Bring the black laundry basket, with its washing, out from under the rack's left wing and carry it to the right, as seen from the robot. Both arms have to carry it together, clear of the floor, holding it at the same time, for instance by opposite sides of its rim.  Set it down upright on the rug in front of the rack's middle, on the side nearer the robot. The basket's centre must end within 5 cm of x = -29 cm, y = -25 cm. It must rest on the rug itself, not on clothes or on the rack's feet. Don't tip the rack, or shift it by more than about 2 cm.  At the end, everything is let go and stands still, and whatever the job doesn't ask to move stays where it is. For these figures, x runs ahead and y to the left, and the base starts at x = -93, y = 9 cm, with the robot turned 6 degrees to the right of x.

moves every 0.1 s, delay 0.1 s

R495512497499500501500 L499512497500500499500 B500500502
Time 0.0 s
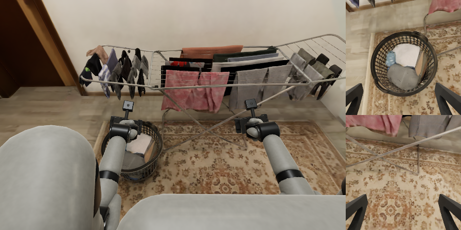C547 R589654386515565574597477500089e575602269 L446656386486566574598522499089e456603269

R489526494499500503500 L494525493499500498500
R484534492499499504500 L494535490498500496500
R481536490498499505500 L492536489498500496500
R482537489498499504500 L493535490498500496500
R487523494 L495523493498499498500
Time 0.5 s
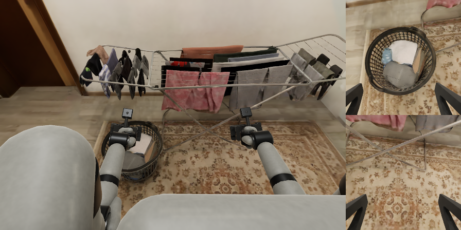C547 R584670382511568573599483501089e571603270 L445672382491569572599516497089e457603271

R486523494498499503500 L494523494499499498500
R485526494499499503500 L494524496500500497500
R482533492498499504500 L492534491498500496500
R488521496 L493521494
R488519499500500503500 L495519497499500498500
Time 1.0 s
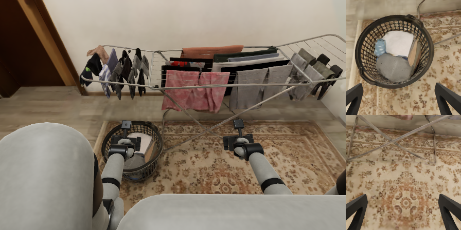C547 R577684378507571570599488502089e567603273 L443685378494571570599511497089e459601276

R488520501501500503500e486496515 L495522499500500497500
R482530495499499504500 L493531493499500497500
R484520496499499503500 L496520495
R485519497499499503500 L502515501500501497500
R486520502501499503500 L504519505501501495500
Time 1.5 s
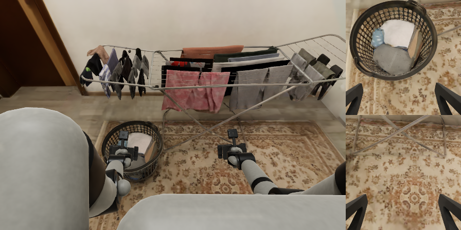C547 R572693376503572569600493503089e563603277 L441694377498572570600507496089e462597286

R484533497500499504500 L498533496500500495500
R487527496499499503500 L496529492
R487531492498499503500 L497531491499500498500
R485533492499500504500 L497533492499501497500
R483539491499500505500 L495537489498500496500
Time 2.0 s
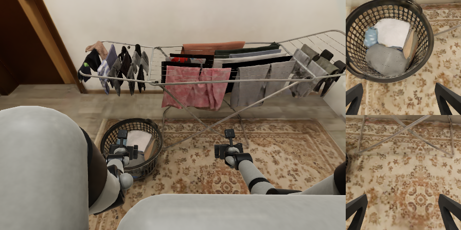C547 R568694375500572569600496504089e561602276 L440695375502572569600502496089e463595287

R486530492498500504500 L495529492
R492517495 L495519494
R490519496499500502500 L494522493499500498500
R487528495499500503500 L493530488498500497500
R490525495499500503500 L493527490
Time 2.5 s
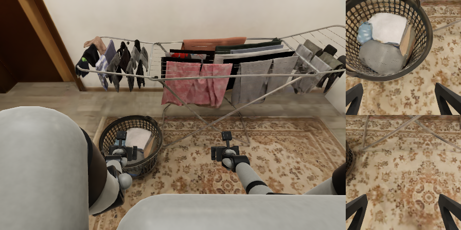C547 R562697372497573568600501504089e560603274 L440696373505573568600498494089e462595286

R487529492499499504500 L493531489498499497500
R489520495499499503500 L495523492
R488526494499500503500 L493528491499499497500
R486533492498500504500 L493533487498499497500
R489527493498500503500 L494529489498499498500
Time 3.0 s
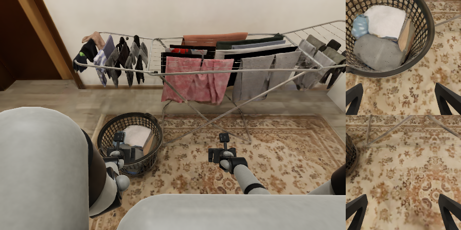C547 R558699370493574567600506505089e559604273 L438698371508573567600494494089e461595285

R486530491498500504500 L493532488498499497500
R490519496 L495522492499499497500
R488526494499500503500 L493528490498499497500
R484532492499499504500 L493533487497499497500
R487526493499499504500 L493529489498500497500
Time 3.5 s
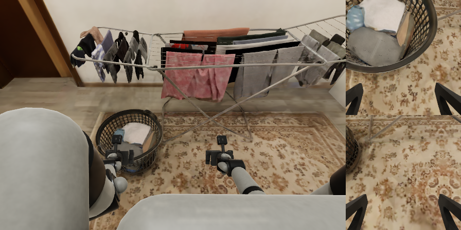C547 R554700368490574566599509505089e558605272 L437698369511574567599490494089e460596285

R487527492498500504500 L493530489498500497500
R490520495 L494524491498499498500
R491523495499500502500 L494525490498499498500
R491522494499500502500 L495524490498499497500
R491521494499500503500 L495524489498499497500
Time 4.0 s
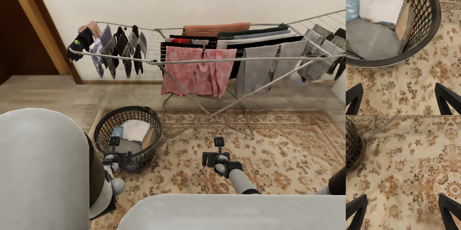C547 R550700366487575565599513505089e557606270 L436699367515574565599487493089e458596284

R491519494499500503500 L495521490
R492515496 L495518491
R492512497 L495514493
R492510497499500502500 L495512493499499498500
R492509497 L496512493
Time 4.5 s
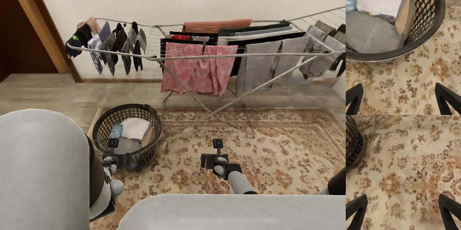C547 R547701364485575565599515505089e556606269 L436700365517574565599485493089e458596283

R493510497 L495512493
R493510496499500502500 L496512493
R495507497 L496509493498499499500
R496505497 L496506494
R496503498 L496504495
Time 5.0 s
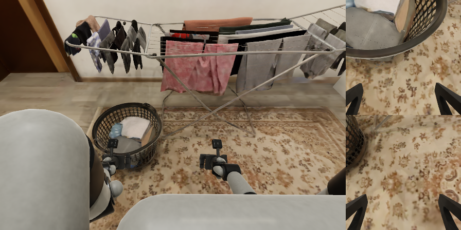C547 R547701364484575565599516505089e556607268 L436701364517575564598484493089e457596283

R496502499 L496503496
R497502499 L496503496
R496501499 L496503496
R497501500 L497502497
L499502498
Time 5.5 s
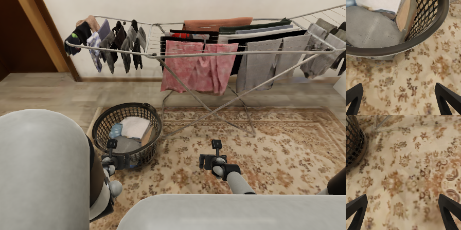C547 R546702363484575564598517505089e556607268 L435701364517575564598484493089e457596283

L500502498
L500502498
L500502499
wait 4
B505502502
B509503505
B514504507
B518505508
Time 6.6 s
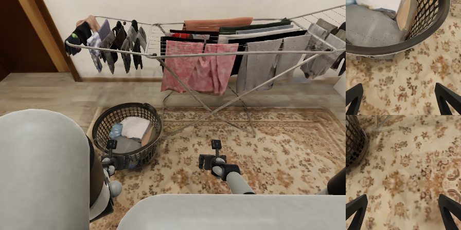C547 R545702363484575564598517505089e556607269 L435701363517575564598483494089e457596283

B519506508
B519506508
B519506508
B519506508
B519506508
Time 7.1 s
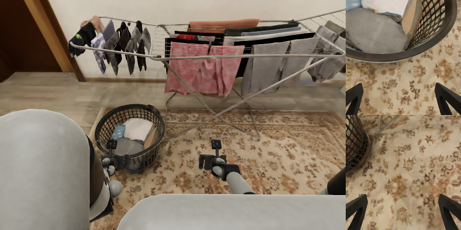C547 R545702363484575564598517505089e556607268 L435701363517575564598483494089e457596283

B519506508
B519506508
B519506508
B519506508
B519506508
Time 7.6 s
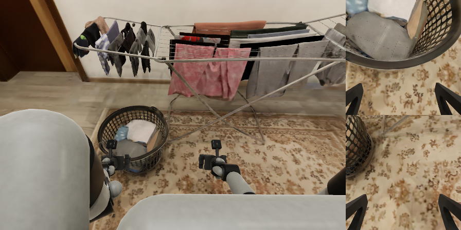C547 R545702363484575564598517505089e556607268 L435701363517575564598483494089e457596283

B519506508
B518506508
B518506508
B518506509
B519506509
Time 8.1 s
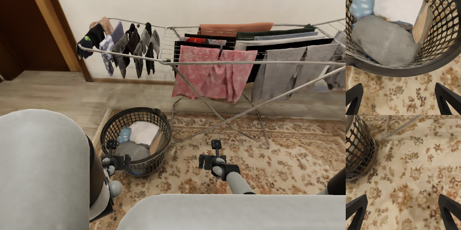C547 R545702363484575564598517505089e556607268 L435701363517575564598483494089e457596283

B519506509
B519506508
B519506508
B519506508
B519506508
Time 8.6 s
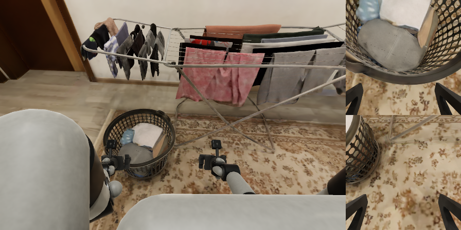C547 R545702363484575564598517505089e556607268 L435701363517575564598483494089e457596283

B519506508
B519506508
B519506508
B519506508
B519506508
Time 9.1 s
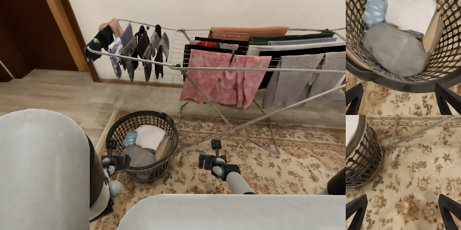C547 R545702363484575564598517505089e556607268 L435701363517575564598483494089e457596283

B519506508
B519506508
B519506508
B519506508
B519505508
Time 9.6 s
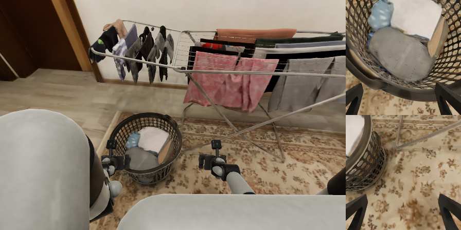C547 R545702363484575564598517505089e556607268 L435701363517575564598483494089e457596283

B519505509
B519505509
B519506508
B519506508
B519506508
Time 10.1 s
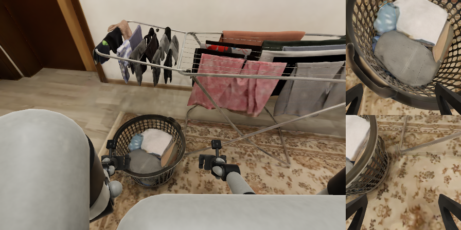C547 R545702363484575564598517505089e556607268 L435701363517575564598483494089e457596283

B519506508
B519506508
B519506508
B519506508
B519506508
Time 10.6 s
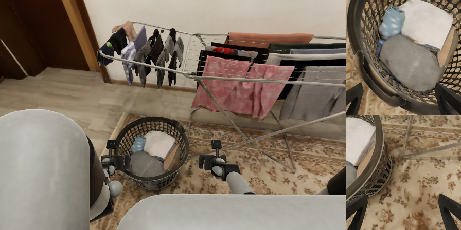C547 R545702363484575564598517505089e556607268 L435701363517575564598483494089e457596283

B519506508
B519506508
B519506509
B519506509
B519506509
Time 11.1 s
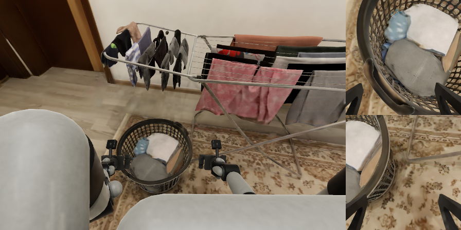C547 R545702363484575564598517505089e556607268 L435701363517575564598483494089e457596283

B519506508
B519505508
B519505508
B519505508
B519506508
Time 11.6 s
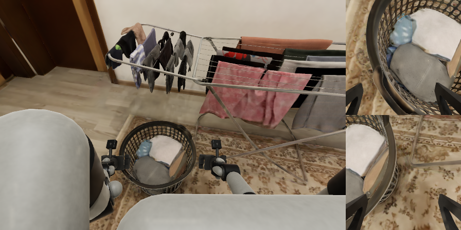C547 R545702363484575564598517505089e556607268 L435701363517575564598483494089e457596283

B519506508
B519506508
B519506508
B519506508
B519506508
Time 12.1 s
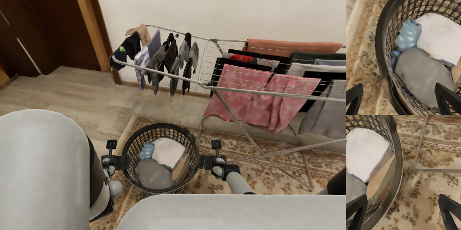C547 R545702363484575564598517505089e556607268 L435701363517575564598483494089e457596283

B519506508
B519506508
B519505508
B519505508
B519505509
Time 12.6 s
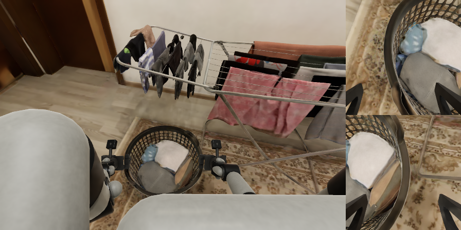C547 R545702363484575564598517505089e556607268 L435701363517575564598483494089e457596283

B519506509
B519506508
B514505506
B509503503
B505502501
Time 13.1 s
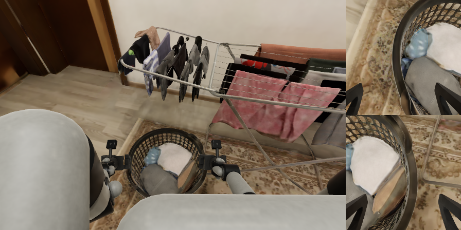C547 R545702363484575564598517505089e556607268 L435701363517575564598483494089e457597283

hold
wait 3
R501513506497499500500 L504510504497499500500
R501513506497499500500 L503513506498500500500
R501518512497499499500 L505520508496500501500
R502513510 L503517509497501500500
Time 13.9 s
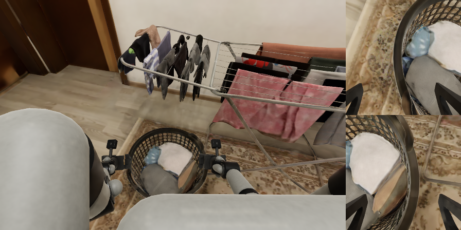C547 R545701366482577561598518505089e556605273 L435701364516578561598483496089e457596284

R503525508495499499500 L507520511496501501500
R502518507497499499500 L504520509497502500500
R503525509495499499500 L508524509496501501500
R500515510 L504521508496501500500
R502512503 L503514506
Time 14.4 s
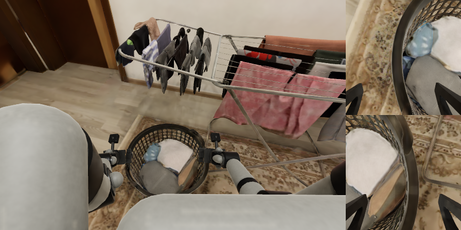C547 R545698370481581556598519506089e556602277 L437698368517581557598482496089e458592288

R501517510499499499482 L505516506498501502483
R504520503497500499482 L504517507497502500483
R503521511497499499491 L507522508496501501491
R499513513 L503520509496501500500
R503512504 L503514506
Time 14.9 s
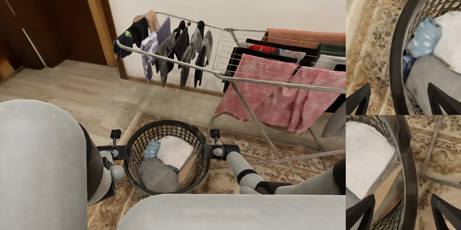C547 R545696372481583552598519506070e557599281 L439695371517583553598482496071e458590290

R500517507498499499479 L503516506498501501479
R504521500496500498479 L502516506497502500479
R502521510496500498488 L504520509497501501489
R498512513 L501517512497502500500
R501512504501500499460 L502513507499501500460
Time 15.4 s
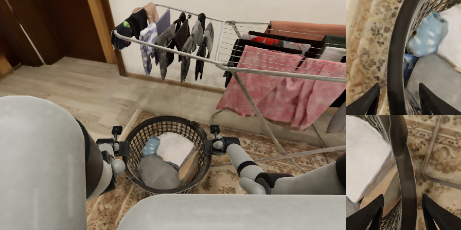C547 R545692375481586547598518505048e557596284 L440693373517586548598482496049e459587293

R500509500504500500460 L500509504502501500460
R506516489501501499465 L500505500503500500465
R503510491502501500486 L499502501504500500485
R502508493502501499487 L500502499504501500486
R503508492501501499487 L501502498503501500486
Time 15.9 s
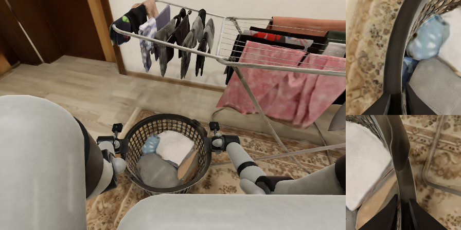C547 R544690377481583553598518506013e557599283 L440691375517584552598482496015e459590292

R503506492499500500487 L501501497502501500486e509519483
R503506491 L501501497e510521482
R504501492 L501497496
R504496493 L502493497
R509490490 L506488491
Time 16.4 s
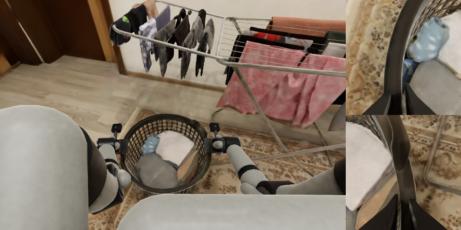C547 R543690374480583552598520507013e559601278 L439690374517583553598482497014e463597283

R516485488 L513486487
R525477482502501497490 L522479479
R530472475502501497490 L527474473
R532470471502501497490 L529473467
R533472469 L529475465
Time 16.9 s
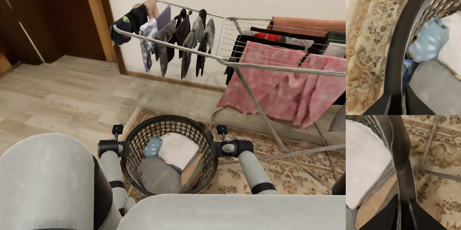C547 R551680362479584551598520506013e565607262 L447679362516583553598483497014e470608265

R526482479 L522485475
R518491491502500497490 L514494488
R512495499 L508496496
R511492502502501498490 L508494499
R511492502503501498490 L509494499
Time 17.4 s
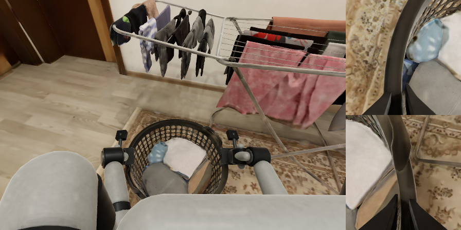C547 R557677353480584550598520506013e570609251 L452676353517584552598482497014e474611253

R512493501503501498490 L509495498
R512494501502501498490 L508495498
R510493504503500498490 L506495500
R509492507503500498490 L505494503
R508492509503501498490 L504494505
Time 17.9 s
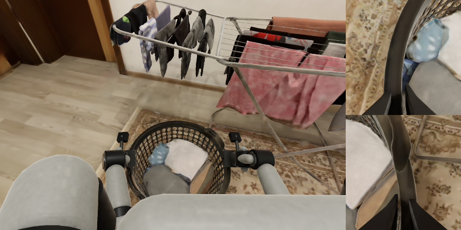C547 R559677350480585549598520506013e571609249 L454677351517584551598482497014e475612250

R507493509503501498490 L503494505
R507493509503501498490 L503494505
R507493509503501498490 L503494505
R506493508503501498490 L502496504
R505494507 L502497503
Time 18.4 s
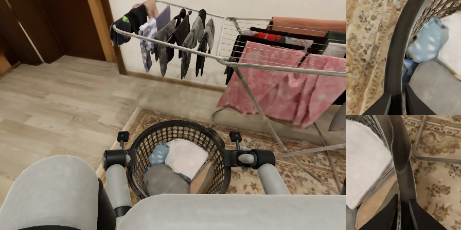C547 R559677351480584550598520506013e571609249 L455675352517584552598483496014e476612250

R505496506 L502499502
R505496506 L502499502
R504497505
R503498503
R503499502
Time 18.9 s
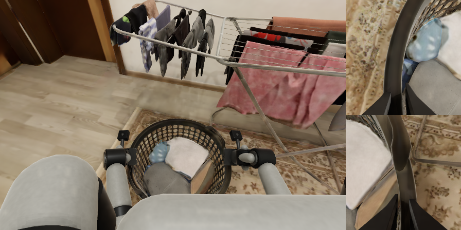C547 R560676352480584551598520506013e571609249 L455675353517583553598483496014e476612250

R503499502
R503499502
R503499502 L501502499
R503499502 L501502499
R503499502
R503499502
R503499502
R503499502
R503499502 L500502499
R503499502 B497497497
R503499502 B494493493
R503499502 B491489490
R503499502 B488486489
R503499502 L500502499 B487485488
R503499502 L500502499 B487485488
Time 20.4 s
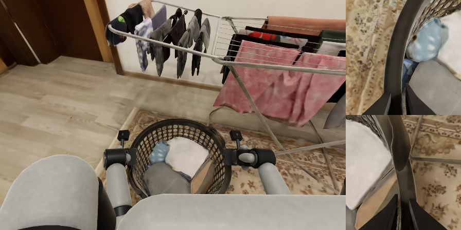C547 R560676352480584551598520506013e571609249 L455675353517583553598483496014e475612251

R503499502 L500502499 B487486488
R503499502 B487486488
R503499502 B487486488
R503499502 B487486488
R503499502 B486485487
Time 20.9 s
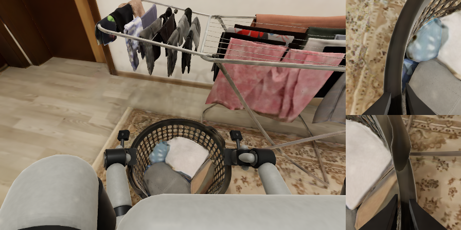C547 R560676352480584551598520506013e571609249 L455675353517583553598483496014e476612251

R503499502 B486485487
R503499502 B486485487
R503499502 B487485488
R503499502 B487485488
R503499502 L500502499 B487486488
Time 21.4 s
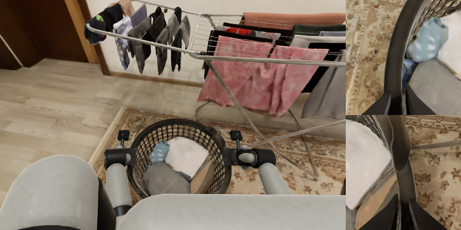C547 R560676352480584551598520506013e571609249 L455675353517583553598483496014e475612251

R503499502 L500502499 B487486488
R503499502 B487486488
R503499502 B487485488
R503499502 B487485488
R503499502 L500502499 B487485488
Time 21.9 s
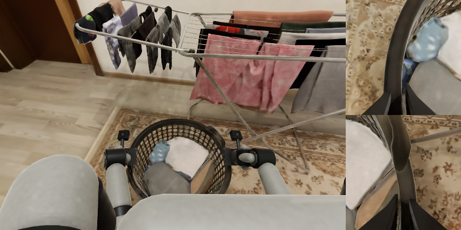C547 R560676352480584551598520506013e571609249 L455675353517583553598483496014e476612251

R503499502 B486485488
R503499502 B486485488
R503499502 B486485488
R503499502 B487485487
R503499502 L500502499 B487486487
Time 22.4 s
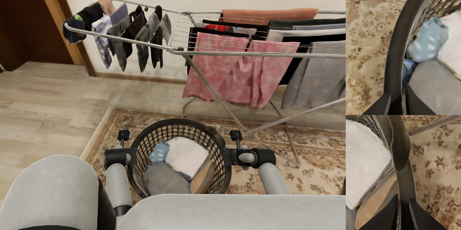C547 R560676352480584551598520506013e571609249 L455675353517583553598483496014e475612251

R503499502 L500502499 B487486488
R503499502 B487486488
R503499502 L500502499 B487485488
R503499502 B487485488
R503499502 B487485488
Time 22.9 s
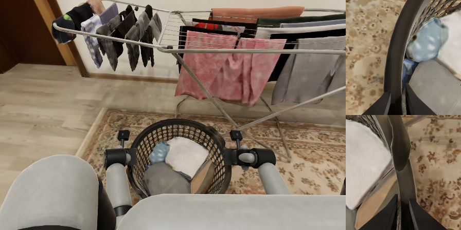C547 R560676352480584551598519506013e571609249 L455675353517583553598482496014e476612251

R503499502 B487485488
R503499502 B487485488
R503499502 B487485488
R503499502 B487485487
R503499502 L500502499 B486486487
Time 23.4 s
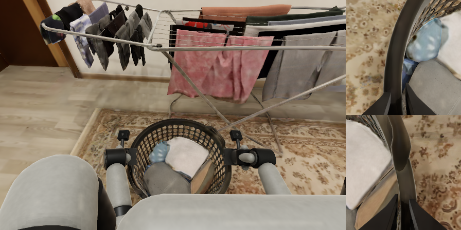C547 R560676352480584551598519506013e571609249 L455675353517583553598482496014e475612251

R503499502 B486486488
R503499502 B487486488
R503499502 L500502499 B487485488
R503499502 B487485488
R503499502 L500502499 B487485488
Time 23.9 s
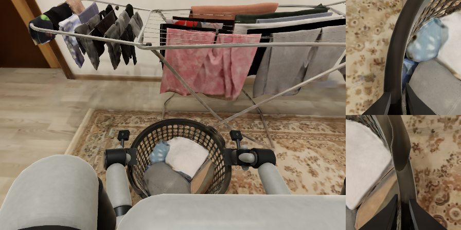C547 R560676352480584551598519506013e571609249 L455675353517583553598482496014e476612251

R503499502 B487485488
R503499502 B487485488
R503499502 L500502499 B490489491
R503499502 L500502499 B493493495
R503499502 B496496498
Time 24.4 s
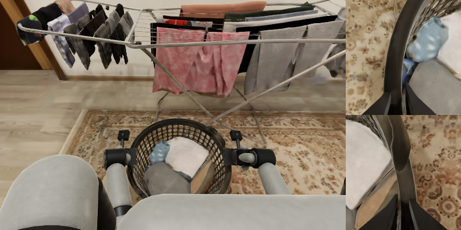C547 R560676352480584551598519506013e571609250 L455675353517583553598482496014e475612251

R503499502 L500502499
R503499502 L500502499
R503499502
R507500500 L505502501499501500490
R512500498500502499490 L510502502499502500490
R522501494500504499490 L520504505499504500490
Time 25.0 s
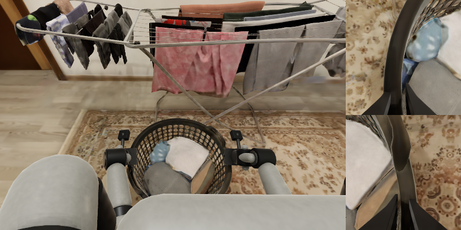C547 R563675352482583552598518504013e571609248 L458674354519583553598482493015e476611252

R526504489500505500490 L524505507499504500490
R531507485499506500490 L529507507499505500490
R532506484500506501490 L531507508499506500490
R523504489500505501490 L521505507500504501490
R523503490500504501490 L522505509500504501490
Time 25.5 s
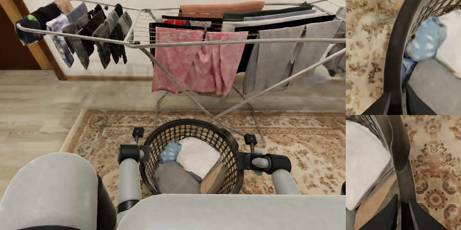C547 R577677347488584553598518495013e573609244 L473676358525583550597481484016e478611254

R525504489500505501490 L525506510499504502490
R523504489500505500490 L522504509500504502490
R521504489500505501490 L520504508500503501490
R523505488499505501490 L524506509500504501490
R523505488499505501490 L522505509500504502490
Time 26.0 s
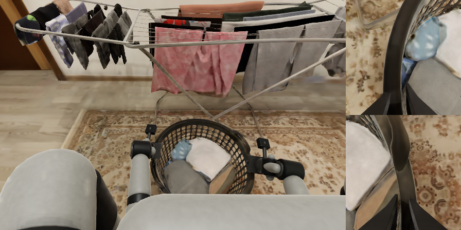C547 R588677343492584554598517487013e574609241 L485677362529583548595481476016e480610258

R522506489499505501490 L522504509500504502490
R524507487500505502490 L525505511499505502490
R522507488499505501490 L523505510500504502490
R522506488500504501490 L523505510500504501490
R524507488500505501490 L526506511500504502490
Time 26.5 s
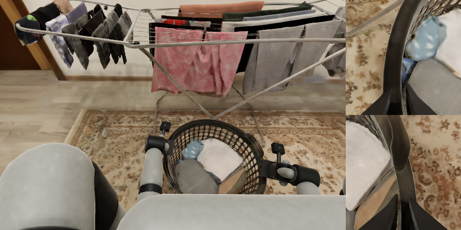C547 R599679339497583555596517479013e575608239 L498678366533583546593481469016e483608265

R523507488499505501490 L524504510500504502490
R522507490499505501490 L524505510500504502490
R523508489499505501490 L527506512500504501490
R523507490500505501490 L525505511500504502490
R522506492500505501490 L525504512501504502490
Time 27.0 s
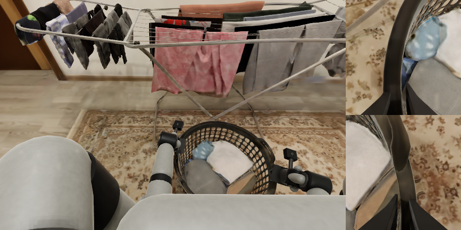C547 R612682333502584554594517470013e576608239 L514682371537583542590481460015e487603274

R523509492500505501490 L526506514501504502490
R521512492500504501490 L524510513501504501490
R516513493500503501490 L519510511
R509512496 L511509508500501501490
R506511497500501502490 L506508506
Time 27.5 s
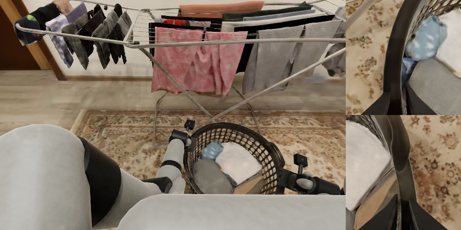C547 R620687331505584555592517464013e577608240 L525686374539583540587481455015e490597284

R502511499 L501509504
R500513499 L499511503
R499513499 L497511502
R499512498 L499507502
R499512496 L498509500
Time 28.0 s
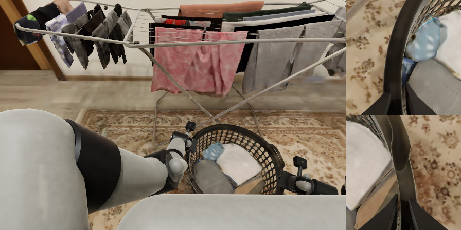C547 R621689332505583556592518464013e578607243 L526689376539583540587480455015e491589293

R498513494 L498510498
R498512492498501501540 L498508497500501502540
R499511491498501501540 L498507496500501502540
R496511489497500502540 L497505496499500501540
R490514487496499504532 L497504497499499501530
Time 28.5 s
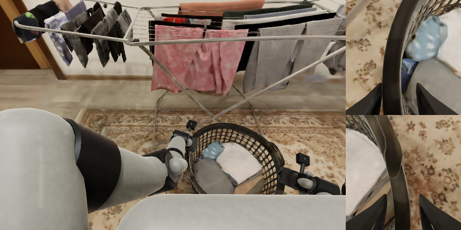C547 R624687334508581558592516464053e578607243 L526688377539583541586483452055e491590293

R490512486496499504518 L497501497499498500516
R490509486496499504508 L497500496498498500507
R493494486497500503500 L494490495e484523477
R496483485497500503500 L490481492
R497473481498500503500 L486470491
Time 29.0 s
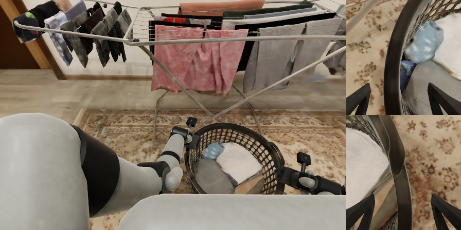C547 R624679333508582557592517464070e578607239 L525678378540582541586482453071e486596286

R496469477497500503500 L482468487
R493473474496499503500 L485471484
R491477475497499503500 L489474483
R491493481497499503500 L494488487
R491507487497500503500 L499501491
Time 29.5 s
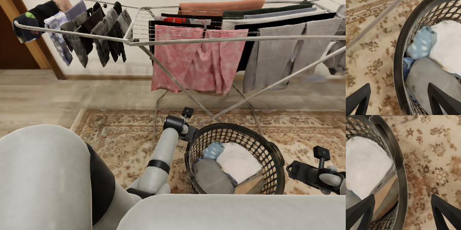C547 R625663327509581558592516464070e578607232 L519663375538582543587484454071e480603277

R490513490496500504500 L502507493
R491512490497500504500 L502506493
R492511491497499504500 L502505494
R492511491497499503500 L501505495
R493510492498500503500 L501503497
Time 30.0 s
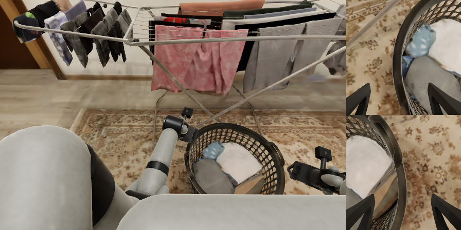C547 R624665326508583556592516464070e577607231 L519665373538583541587483454071e479603276

R495506496 L501502498
R498503498 L500502499
hold
hold
hold
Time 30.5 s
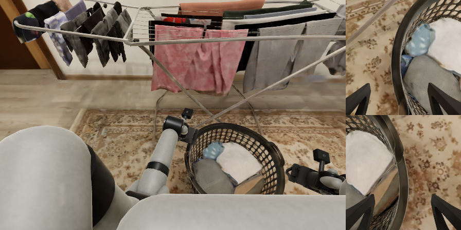C547 R623666325506583555592517464070e577607231 L519665373538583541587482454071e479603276

hold
hold
hold
hold
hold
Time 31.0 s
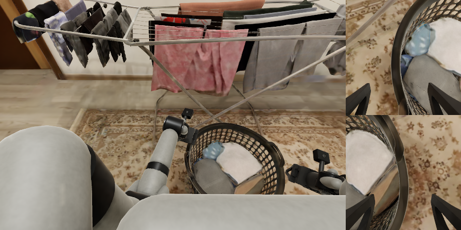C547 R623666325506583555592517464070e577607231 L519665373538583541587482454071e479603276

hold
hold
hold
hold
hold
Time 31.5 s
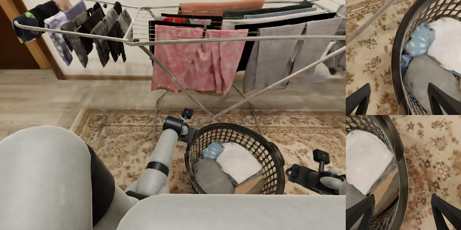C547 R623666325506583555592517464070e577607231 L519665373538583541587482454071e479603276

done
